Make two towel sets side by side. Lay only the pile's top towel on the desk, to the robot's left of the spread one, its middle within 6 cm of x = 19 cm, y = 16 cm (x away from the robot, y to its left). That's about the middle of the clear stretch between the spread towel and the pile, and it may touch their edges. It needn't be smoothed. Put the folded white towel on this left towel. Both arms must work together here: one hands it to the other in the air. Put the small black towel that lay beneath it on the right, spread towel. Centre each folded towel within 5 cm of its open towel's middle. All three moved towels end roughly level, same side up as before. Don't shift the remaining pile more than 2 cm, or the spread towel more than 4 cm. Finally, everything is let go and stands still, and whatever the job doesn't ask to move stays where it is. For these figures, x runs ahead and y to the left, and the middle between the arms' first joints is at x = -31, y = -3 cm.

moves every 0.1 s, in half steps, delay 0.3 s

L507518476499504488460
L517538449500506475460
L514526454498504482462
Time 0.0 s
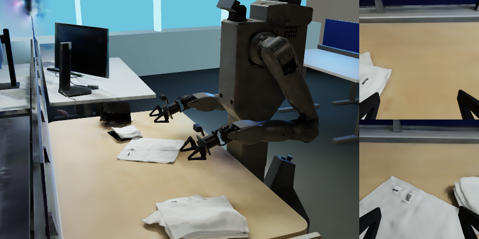C520 R460680749412533466464499593089e611674801 L504680634412533466465502594089e651674695

L511522450496504482482
L513538452500508475500
L510526463502506481500
L514524447497504480500
L516536447498506476500
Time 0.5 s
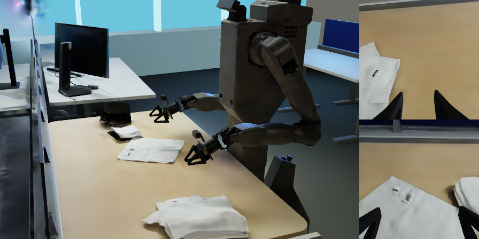C520 R460680749412533466464499593089e611674801 L506689626417549473472507596036e651674683

L510528463500504482500
L511524458498504482500
L513526460500506482500
L513526458500506482500
L509516469497502488500
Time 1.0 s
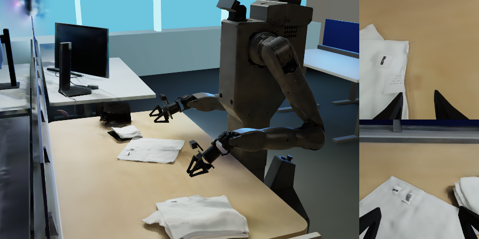C520 R460680749412533466464499593089e611674801 L509695615425561474477513596036e650674669

L507510476500502492500
L508514480502502491500e503490462
L508514480500502490500e503488460
L509512475498502490500
L506510482498500492500
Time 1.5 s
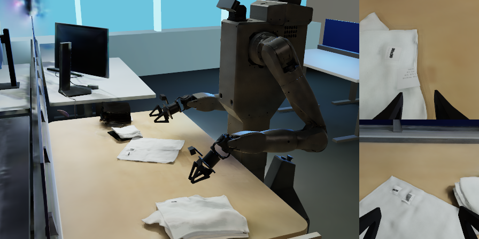C520 R460680749412533466464499593089e611674801 L511699608432569476482515597036e649673659

L507510486501500494500
L506510488501502494500
L507512488501502494500
L505506486
L504504493e504492483
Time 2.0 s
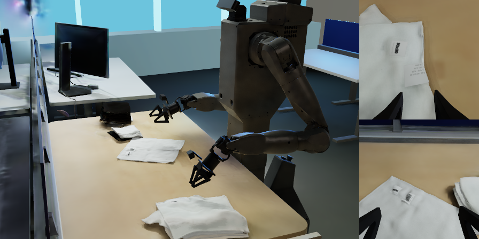C520 R460680749412533466464499593089e611674801 L512702604436573477485517597036e649671652

L504502499e505494486
L506502499
L505502497
L504502499
hold
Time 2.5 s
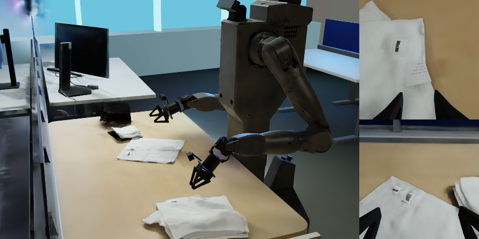C520 R460680749412533466464499593089e611674801 L512703603437575478486517597036e649669648

hold
L499522504502494500500
L496538507502490500500
L494544510502490500500
L491534512502492500500
L491520504500494502500
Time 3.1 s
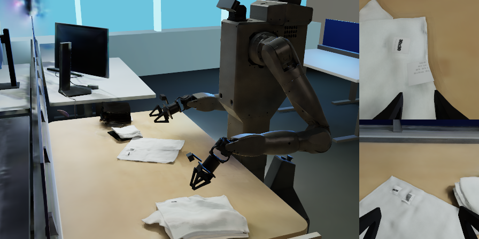C520 R460680749412533466464499593089e611674801 L513706602439575475482518597036e649670650

L492508502e496502499
L495508497e500496490
L497510495
L497514495
L494514499
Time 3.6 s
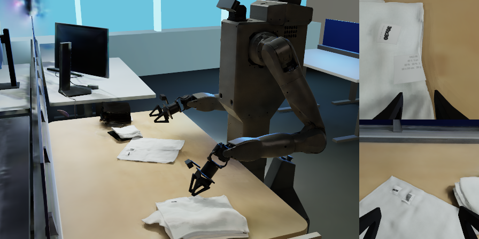C520 R460680749412533466464499593089e611674801 L511712605440575474478516596036e646673656

L493512497
L495508495
L495504497e499496488
Le501496487
hold
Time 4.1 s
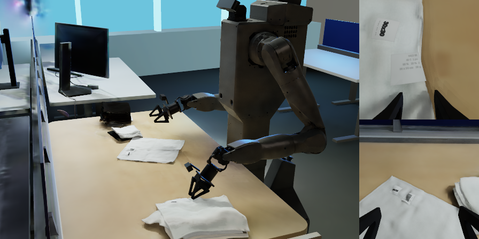C520 R460680749412533466464499593089e611674801 L511716604440576474478516596036e646673655

hold
hold
hold
L500500498498500500465
L500500498500500500465
L500500500500500500480
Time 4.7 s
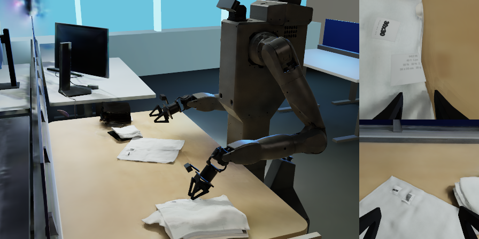C520 R460680749412533466464499593089e611674801 L511716604440575473478517596036e646672654

L500500500500500498493
L500500500500500500493
L500498500500500500493
hold
hold
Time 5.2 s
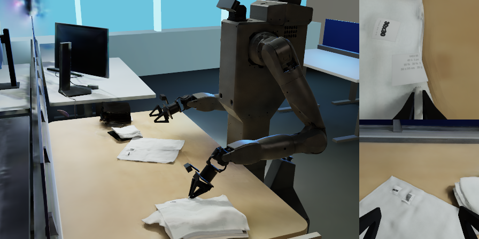C520 R460680749412533466464499593089e610674802 L510716604440575473478517596009e646672653

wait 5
R495506515511488502460 L495478514
R488512529521478503460 L491456525
R484516545528472504462 L481446541
R481518552528474506483 L475450549
R487518542528472504500 L471462562501504504493e488508511
R487520542528472504500 L468466567499504506493e497492472
R492514527517482502500 L481480539
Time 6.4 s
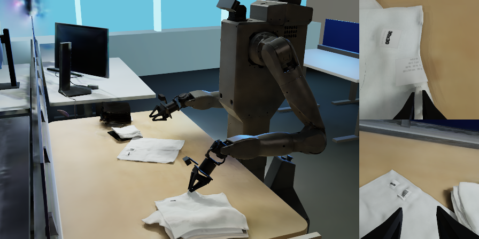C520 R457682755417536457449486585035e603672817 L509708610441576472478518596009e646672653

R490512529517484502500 L481482533499506502493
R492514529519480504500 L475478535495502503493
R495516524517482502500 L477486542e489498480
R492518529519482502500 L474490557503506503493
R491516531519478502500 L473488552497504503493
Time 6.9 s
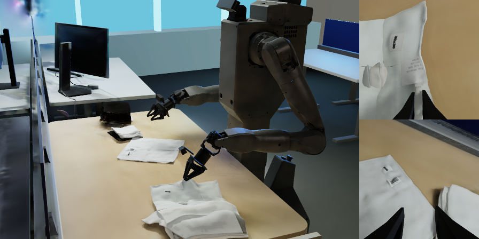C520 R455684761425541449436472572035e595668834 L504704621439574473480518596009e644672651

R492512527517484502500 L476486537
R485510534519484504500 L473488552501504504493
R491514531519478504500 L474492555
R494514526517482502500 L477492540499502504493
R491518533519484502500 L473494552503504503493
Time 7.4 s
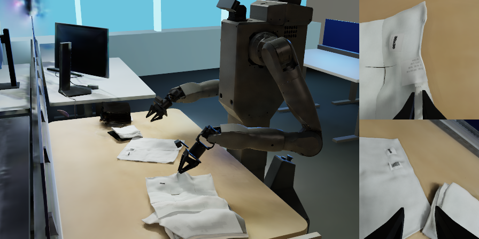C520 R453687768433548444426460554035e585660849 L498702637437574477484517597009e640673650

R491516531521478501500 L472498556
R492514527517482502500 L473496543
R489512531517484504500 L474502555
R491514533519478504500 L474508555
R494514528516482500500 L477504540
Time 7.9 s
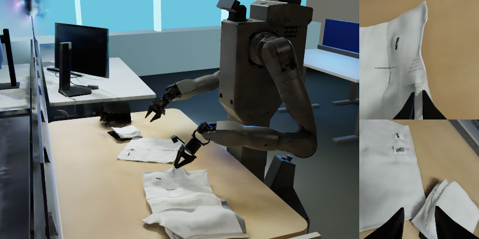C520 R452691773442556441419453535035e578653858 L493702647435572476484519597009e636675652

R489514531519484502500 L475506551
R489514531519478504500 L474514557e472510513
R491508525515482503500 L477510542e475504498
R487512534519482502500 L477514542
R489514533521478503500 L479518534
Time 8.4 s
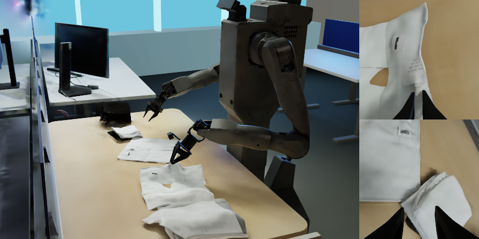C520 R449693780449562440417446515035e570644866 L489704660436573476484518597009e630678658

R493510522515484503500 L483512523
R486506526515486503500 L486516528e486500495
R489508523515482503500 L489522523e487500487
R489510525515482503500 L486518518
R488504519511490502500 L493512504
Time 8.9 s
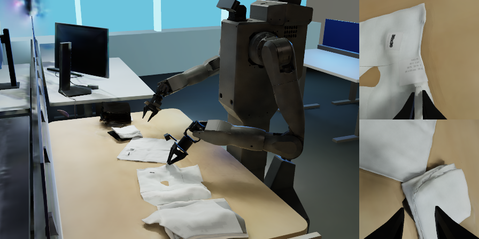C520 R447696787457570443417444493035e562636872 L485709669436573476484518597009e625680660

R491502512509492502500 L492508502
R494504512509492502500 L493510504
R495506514509490502500 L493510504
R495506515508490500500 L496512507e495498487
R493502514509492502500 L494510508e493498487
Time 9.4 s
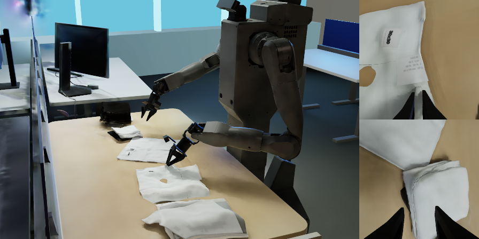C520 R445698792462575446420444478035e556631875 L483714673436573476484518597009e623680659

R491502514509492502500 L491510506
R496504509506494501500 L496508499
R497502505 L496502499
L496498499
L496496499
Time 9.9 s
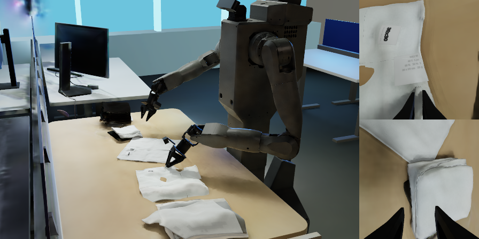C520 R444699795466578448422445469035e554628876 L483717675436573477484517597009e622680658

L496496499
L496498501
L498498500
hold
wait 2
R491518496 L500496500500500502529
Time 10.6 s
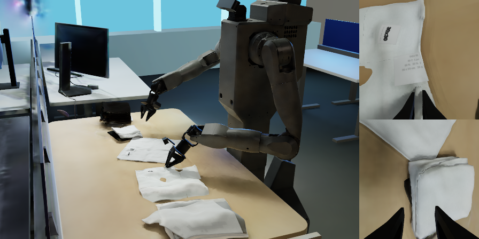C520 R444699795466578448423445468035e553628876 L482717675435573477484517597009e622680658

R480536492500498500500 L500492500500500502529
R471540492 L504470501499512506522
R467532491499498502500 L507448504501522512500
R471528488 L504440491498526517500
R473526490 L499446486498526517500e504460394
R484514493 L497468486496514509500e494470423
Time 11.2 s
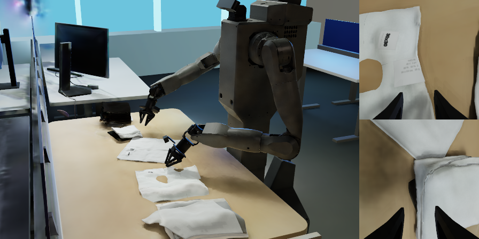C520 R442707794468580449423447466035e550632873 L482713677432571481489515598035e622679655

R490510494 L495472489498514509500
R492512494 L491466496500516510500
R490512492 L496468499500516510500
R493506496 L497480488497508507500
R497504495 L498486492497506505500
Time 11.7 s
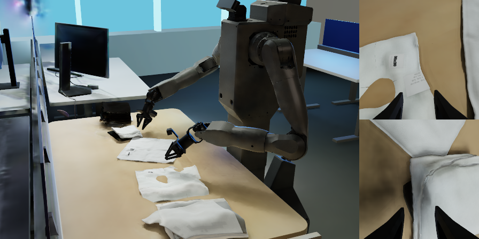C520 R438712792467579448423446466035e548637869 L482703676422562494504515599035e624671636

R497506497 L498486499499508504500
R497506497 L496482501501510504500e492480465
R499506496 L496482499499508504500e491480463
R499508496 L496482493499508504500
R497508497 L497482495499508506500
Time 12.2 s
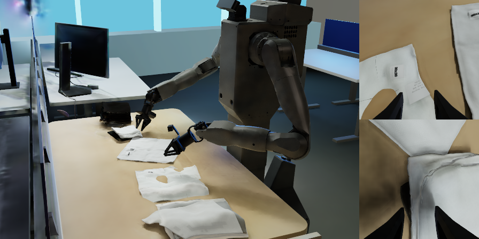C520 R437714791467579448423446466035e547639867 L481698675418558501512516598035e624667629

R497504497 L497488497499506504500
L501496498
hold
hold
hold
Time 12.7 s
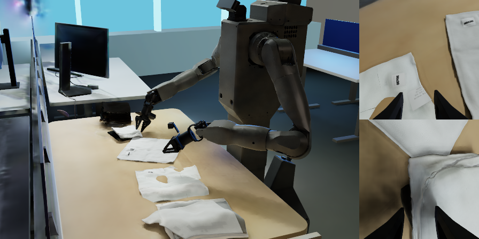C520 R437715791467579448423446466035e547640866 L480695674416555506517516597035e622664623

R500500500498498500465
R500500500500498500465
R501502504501500498480
R501504504500500500487
R502504501500500500487
R502504501500500498487
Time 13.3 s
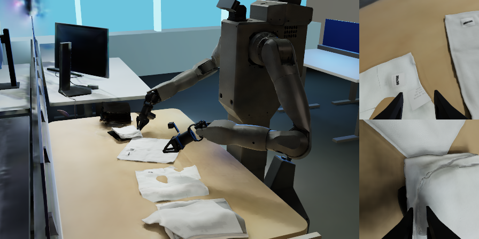C520 R436714790467578447424445466015e547640866 L480694674416555506518516597035e622664622

hold
hold
R502504501
hold
R502496500495500514490 L494498501501506504539
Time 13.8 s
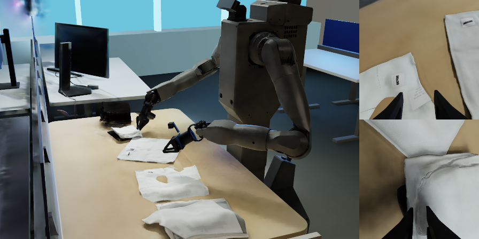C520 R436715790467578447424444466015e547640866 L480694674416555506518516597035e622664622

R502490500488498527490 L489494505502514510539
R512492499485496530490 L484492500499516513524
R516494496485496530490 L481492490496516511505
R517472484486494528490 L480492494498516511500
R521458477487492524490 L481492498501516512500
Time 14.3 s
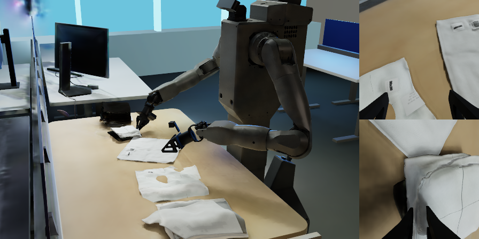C520 R435714791458571444431435468014e550640867 L479693677415551513524515596071e622662620

R529446465491490512490 L485494497500514510500
R530438460497490505490 L489496496498512509500
R529434456499490502490 L488496494497510507500
R525436449497490503490 L487496497499510506500
R524444445499490502490 L485494499500512508500
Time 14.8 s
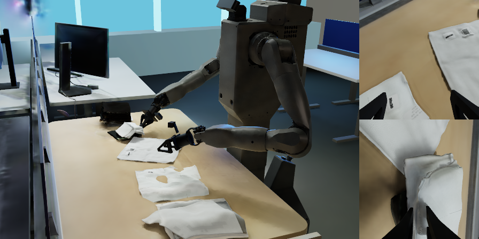C520 R441708787450558435446421471014e558639870 L476692678413543525536518592073e620658615

R524446443499490502490 L487494499500512508500
R520452436498490500490 L487496497500510508500
R516460428500490498490 L487496497500510508500
R507460426500490500490 L487496499499512506500
R502456421497490503490 L487494497499512506500
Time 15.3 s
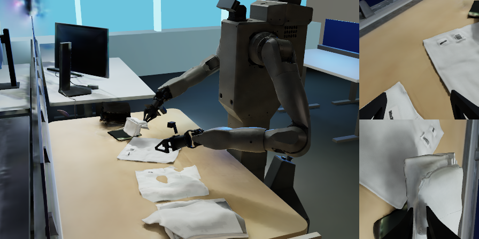C520 R448696775456558432448421466014e557635872 L473691678414537535544521587073e618657612

R498460420497492503490 L486492495498510509500
R498464420499492502490 L487494497498510509500
R501464418499492502490 L488496501500512508500
R497462418497492503490 L487496499502512508500
R497462418497492503490 L487494497500510508500
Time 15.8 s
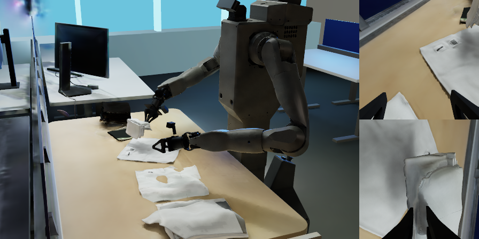C520 R452692757465562430448425460014e550640867 L471690679416531544552524582073e615655611

R497462418497492503490 L487494499500510508500
R499462418497492503490 L488494501500512508500
R500462420499492502490 L486496501500510508500
R499462418499492502490 L485494499500510508500e487506507
R497462418497492503490 L486494501500512508500
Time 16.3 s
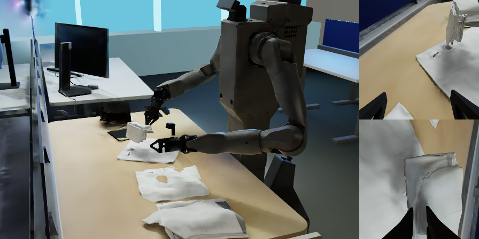C520 R455689739471564429450427454014e543648858 L469689679419525554559527576073e612655610

R497464425496492501490 L489496505501510506500
R494470450497496503490 L490494500501506504500
R495472460497498503490 L489494498499504504500
R498480464499496502490 L492494500499506504500
R499480461 L492496500501506504500
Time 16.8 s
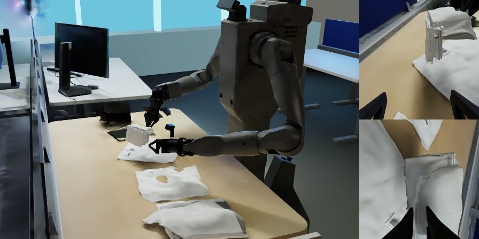C520 R457684723477565428452428450014e537655848 L468689680423521560564530571073e610655610

R496478464497498503490 L492494500
R496480472 L492496502501502504500
R495484479498498500490 L495496503
R494486483 L494498501500504502500
R495484481 L496498501
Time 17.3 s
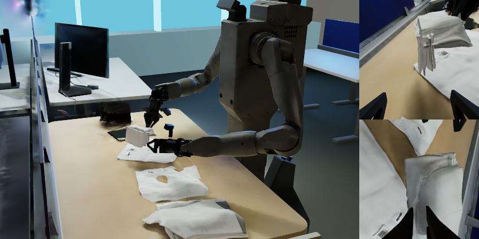C520 R458682715479566427453428449014e533658842 L466688679425519563566532568073e608655610

R497484480497498503490 L494498499500502502500
R497486480 L494496499
R495486489 L496498499
R495486495
R495488497
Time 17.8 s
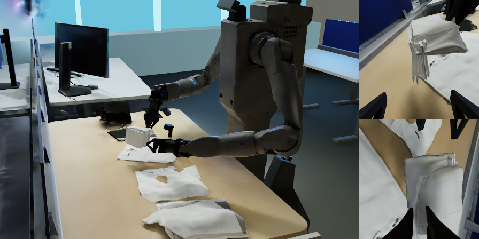C520 R458682711481566427453429448014e532660839 L466688680426518565567533567073e607655610

R495490497
R495488497
R498492499
R498494499
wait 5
L478504520
L459508534
L453506544
L460504538
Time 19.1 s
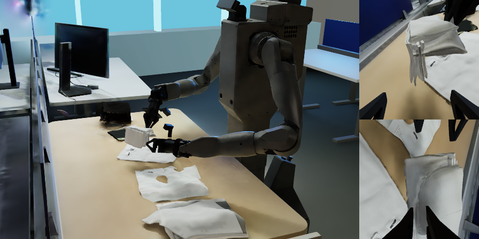C520 R458681711481565427453428448014e531660838 L465688680426518565567533567073e606656611

L474504522
L479506515
L484508512
L484508510
L486504511
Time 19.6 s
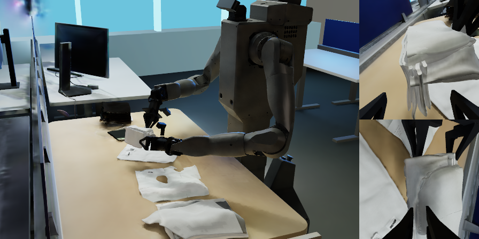C520 R458681711481565427453428448014e531660838 L456688689426516566567533567073e597661618

L487502513
L488504511
L488506509
L490504509
L495504505
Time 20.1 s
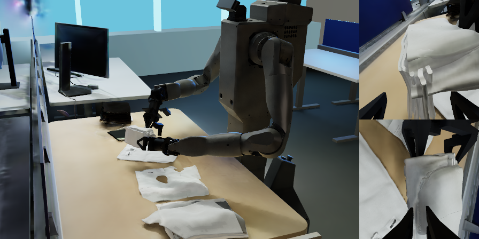C520 R458681711481565427453428448014e531660838 L453690690426517565567533567073e594662620

hold
hold
hold
hold
L500502500498500500460
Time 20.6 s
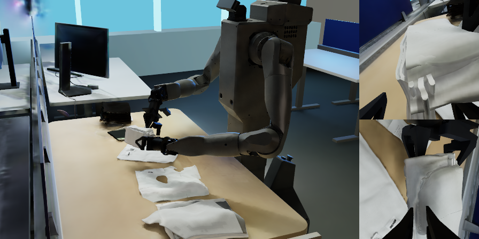C520 R458681711481565427453428448014e531660838 L451690692426517565567533567073e593662621

L500500500500500500460
L500500500500500500460
L500500500500500500463
L500500502500502500465
L500498502500502500465
L502500501500500500465
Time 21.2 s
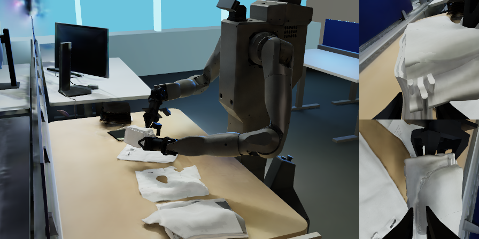C520 R458681711481565427454428448014e531660838 L451690692426517565566534567036e593662621

L502500501
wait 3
R500500500500500500523
R500500500500500500523
R500500500500500500519
L500500500500500500467
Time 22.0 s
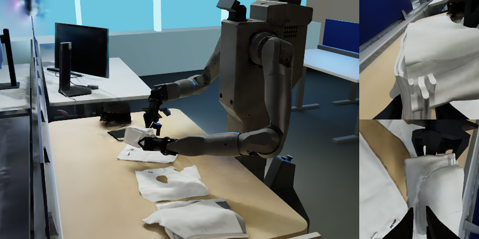C520 R458681711481565427454428448015e531660838 L451690691426517565567534566036e592662621

L500500500500500500467
L500500498500500500467
hold
R503490512
R505480523
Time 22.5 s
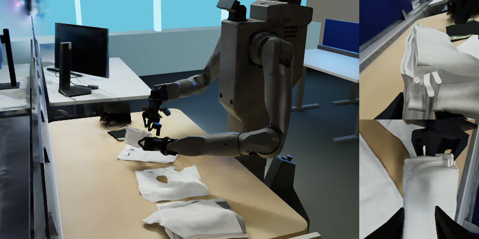C520 R458681710480565427454428448035e531660838 L451690691426517565567534566034e592662621

R513468538
R514466552
R509486557498510490500 L517498486485500508490
R501508557492522483500 L536498471471498515490
R501520557492526481500 L548498460465498516490
R505524556491526479500 L550506451466496514490
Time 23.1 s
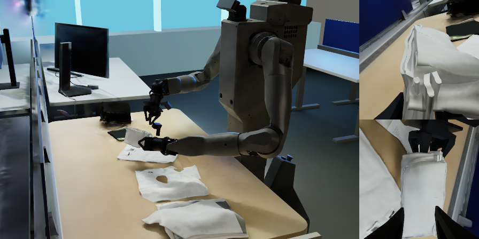C520 R459673717480564426454427450035e533656844 L451690692426518565566536566034e593661620

R505522554489526480500 L549504454466496514490
R505522554490526482500 L550504459466496514490
R498520554492526481500 L551502463466498514490
R500522551491526479500 L549502462466498514490
R495524550490526482500 L548500460464496515490
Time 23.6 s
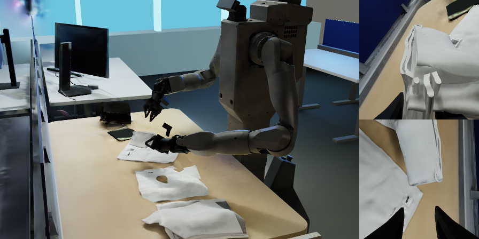C520 R456675731471560425433432470035e543654852 L461689682421525557558563552034e603655611

R495526548488526482500 L548500460464496515490
R496530544487526480500 L551500461466498514490e550468476
R492532543489528480500 L550500459467498516490e550468478
R487534542489528480500 L553504463468496514490
R487532540488526482500 L551502461466496514490
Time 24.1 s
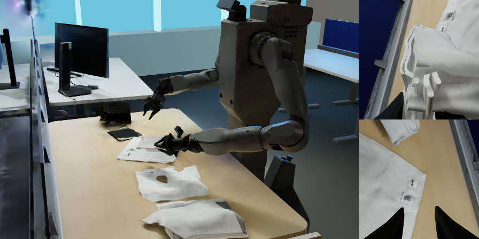C520 R453677743463557427420440494035e554655854 L472689674416529546546583530034e613647602

R485534541490528482500 L548498460467498516490
R483536541489528480500 L548500460466498514490
R482536537487526480500 L550504459466496514490
R479536540488528482500 L549500462467496516490
R481536539488528482500 L543506463468498514490
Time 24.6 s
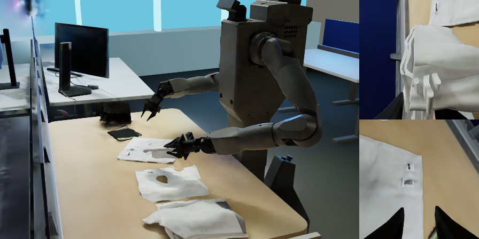C520 R448683753454557431413454520035e563660851 L483688664411529535532595504034e623638597

R482536537488528482500 L537512465470498511490
R482536535490526482500 L518528455482498500490
R482534535490526482500 L505544450494500491490
R487522524491518488500 L499538459498500490490
R487520524491516490500 L491530453501498494490
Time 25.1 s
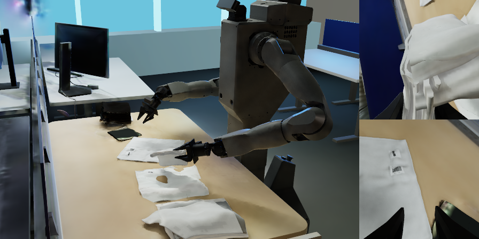C520 R442691763446557438416472547035e569666843 L494690654407527525521595477034e630630593

R482522527491520488500 L485528444503498493490
R482518527493518489500 L487522452503498495490
R485518522491516490500 L485516454503496493490
R487518522491518490500 L485516462506496492490
R485518524493518489500 L487518464506498492490e499508504
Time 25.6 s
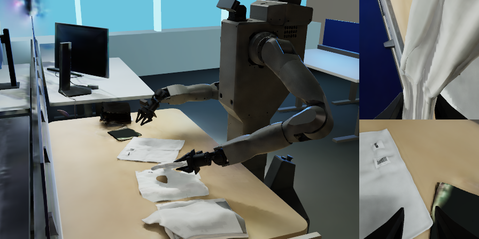C520 R437697771442559444423484562035e572669837 L493701642409535524530593478034e630629592

R493514512496510493500 L490512474
R492510510495508495500 L493510481503498497490
R491508512495508495500 L500518492505498495490
R491510514497510495500 L500518490505498495490
R494510510497508495500 L497514486503498495490
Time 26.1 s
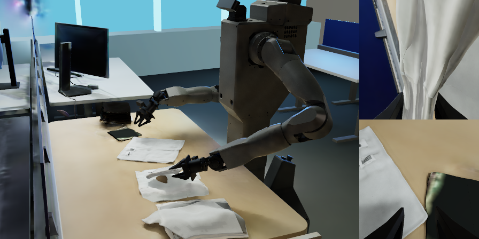C520 R435700774441560446429493570035e572672832 L489702633410538523534592481034e629629592

R496508507497506495500 L497510488
R496506509497506497500 L495508489501500498490
R494506512497506497500 L495508489503498495490
R494506510497506497500 L495508489
R497506505 L495502495
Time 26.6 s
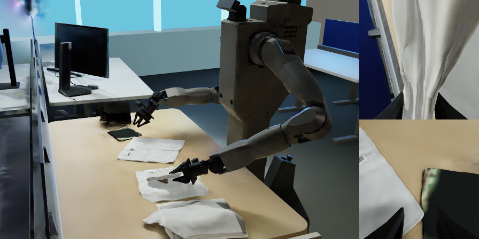C520 R433701777440561449434498575035e572673829 L490706631412541523538591484034e629630593

L496500499
hold
hold
hold
hold
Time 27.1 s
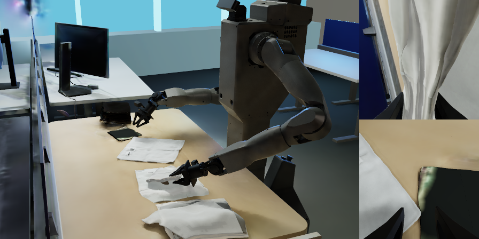C520 R433702778439561449436499577035e571674828 L489708629412543523540590485034e629630593

hold
R486518493 L500496498502500500519
R474534484 L500494500502500500519
R464538480 L521492493500500500517
R468534468 L540490488
R469532474 L559482482
R471532482 L573484477
R478526487 L567468478
R485520489 L554456483
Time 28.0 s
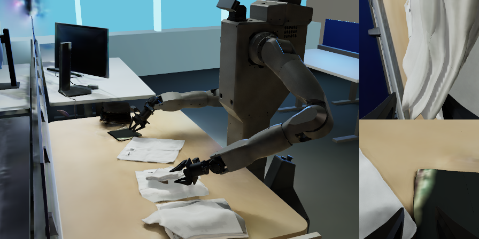C520 R426710775439561450437501577035e566676824 L492705629412541524539591486051e631626591

R491516490 L540454487
R494512493 L528458487
R496510493 L521468493
R497506495 L518472496
R499506494 L513478495
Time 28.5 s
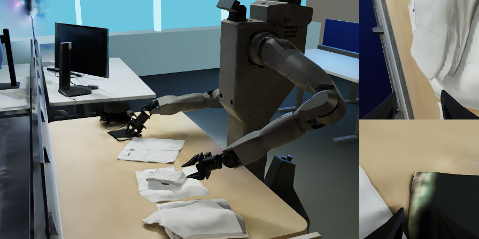C520 R422715772439561450437501578035e562676821 L505696625412542524540591486051e638611586

R499504496 L512482497
R499504496 L510486498
R499504494 L509486496
R499504494 L509486496
R499504494 L510488498
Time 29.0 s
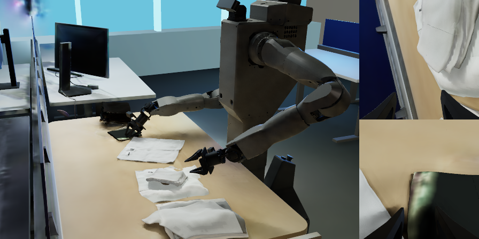C520 R421717772439561450437501578035e561677820 L508690625413542524540591486051e640603584

R499504496 L508492498
R501502496 L505496497
R501502496 L503498497
R501500496
hold
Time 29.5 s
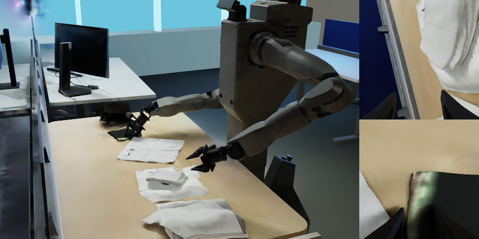C520 R421718772439561450437501578035e561677820 L509687624412542524540591486051e640600584

hold
hold
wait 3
R500500500500502500464
R500500500500502500464
R502502500500500500480
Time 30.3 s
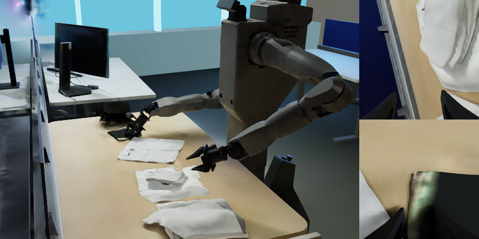C520 R421718772439561450437500577035e561677820 L509687624412542523540591486051e641599584

R500502502500500498492
R499500502500500500492
R500500500500500500492
hold
hold
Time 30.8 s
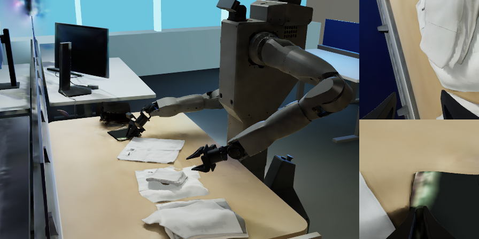C520 R421718771438561450437500578009e561677819 L509687624412542523540591486051e641599584

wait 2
R513464485
R526428469
R537406454
R542414451
R548450450
R549474447500498500492
R553488444
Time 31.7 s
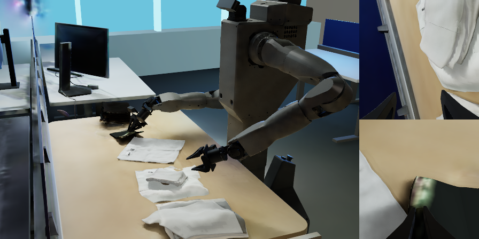C520 R426704765439561450437500577009e564677819 L509687624412542523540591486051e641599584

R555498444500496498492
R551502447
R551504445
R533504467
R535504465
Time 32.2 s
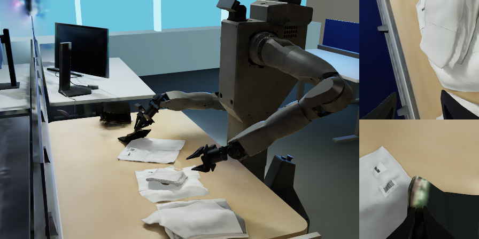C520 R437698751440561449435500576009e571679815 L509687624412542523540591486051e641599584

R541504455
R549500447500498500492e532502486
R536502463e521500495
R536508463
R536508463
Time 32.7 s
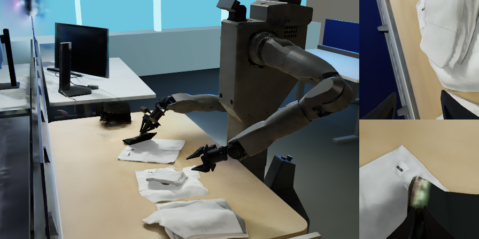C520 R446699741439561450436499577009e578680811 L509687624412542523540591486051e641599584

R547508448500498500492
R556522440
R550532449
R530526472
R525530476
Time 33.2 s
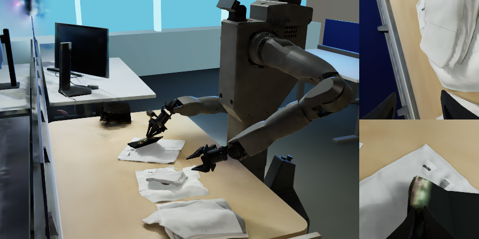C520 R457701728441561448433500575009e584680807 L509687624412542523540591486051e641599584

R521536477
R522538480
R516526490
R516520488
R512518491
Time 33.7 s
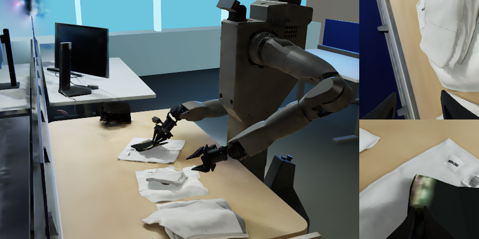C520 R463707720441561447433500575009e590680802 L509687624412542523540591486051e641599584

R512520491
R512520491
R510518491
R509514494
R509514494
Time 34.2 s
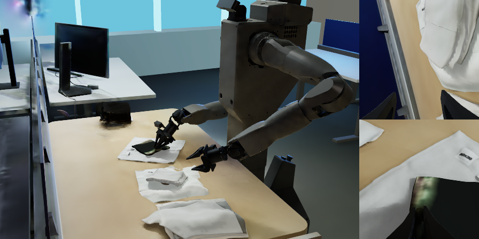C520 R467711717441561447433500575009e592680800 L509687624412542523540591486051e641599584

R511516493
R509512496
R506508499
R502504501
R502504501
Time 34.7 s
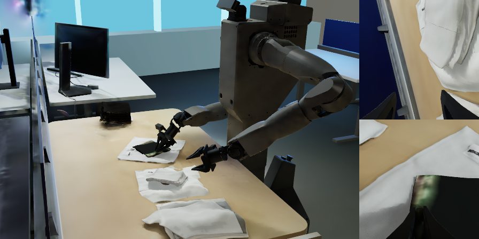C520 R468714715441561447433500575009e593680799 L509687624412542523540591486051e641599584

R502504501
R502504501
R502504501
hold
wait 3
R500498500500500500528
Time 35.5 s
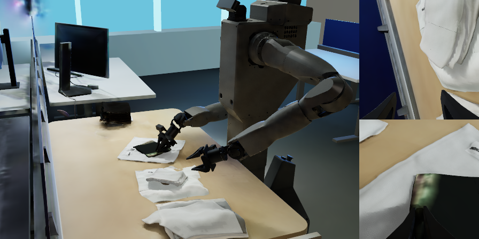C520 R469715715441561447433500575009e594680799 L509687624412542523540591486051e641599584

R500494500500500500528
R508468506500500500522
R513446513
R524420531
R533412546
R541410560
R544412566
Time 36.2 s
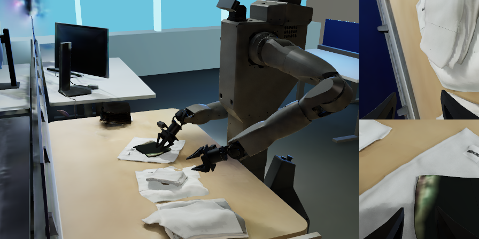C520 R471708716442562447433501575036e596679801 L509687624412542523540591486051e641599584

R529446536
R513482511
hold
hold
R500496498
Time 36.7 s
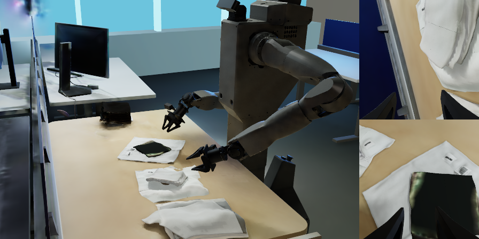C520 R479690728440561448434499575036e604675810 L509687624412542523540591486051e641599584

R499496496
R498498499
hold
hold
hold
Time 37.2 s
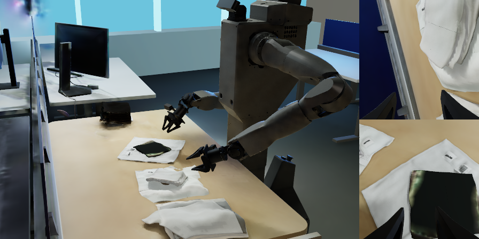C520 R479690729441562448434499575036e604675811 L509687624412542523540591486051e641599584

hold
hold
hold
hold
hold
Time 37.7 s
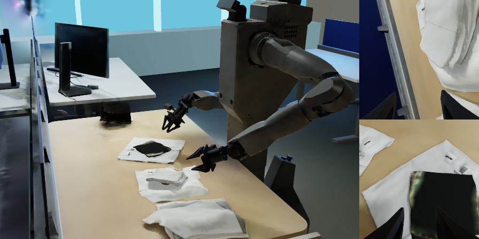C520 R479690728441561448434499575036e603675810 L509687624412542523540591486051e641599584

hold
hold
hold
hold
hold
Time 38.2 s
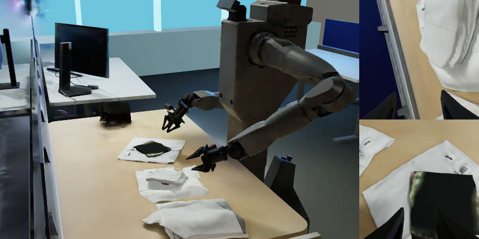C520 R479690728441561448434499575036e603675810 L509687624412542523540591486051e641599584

done
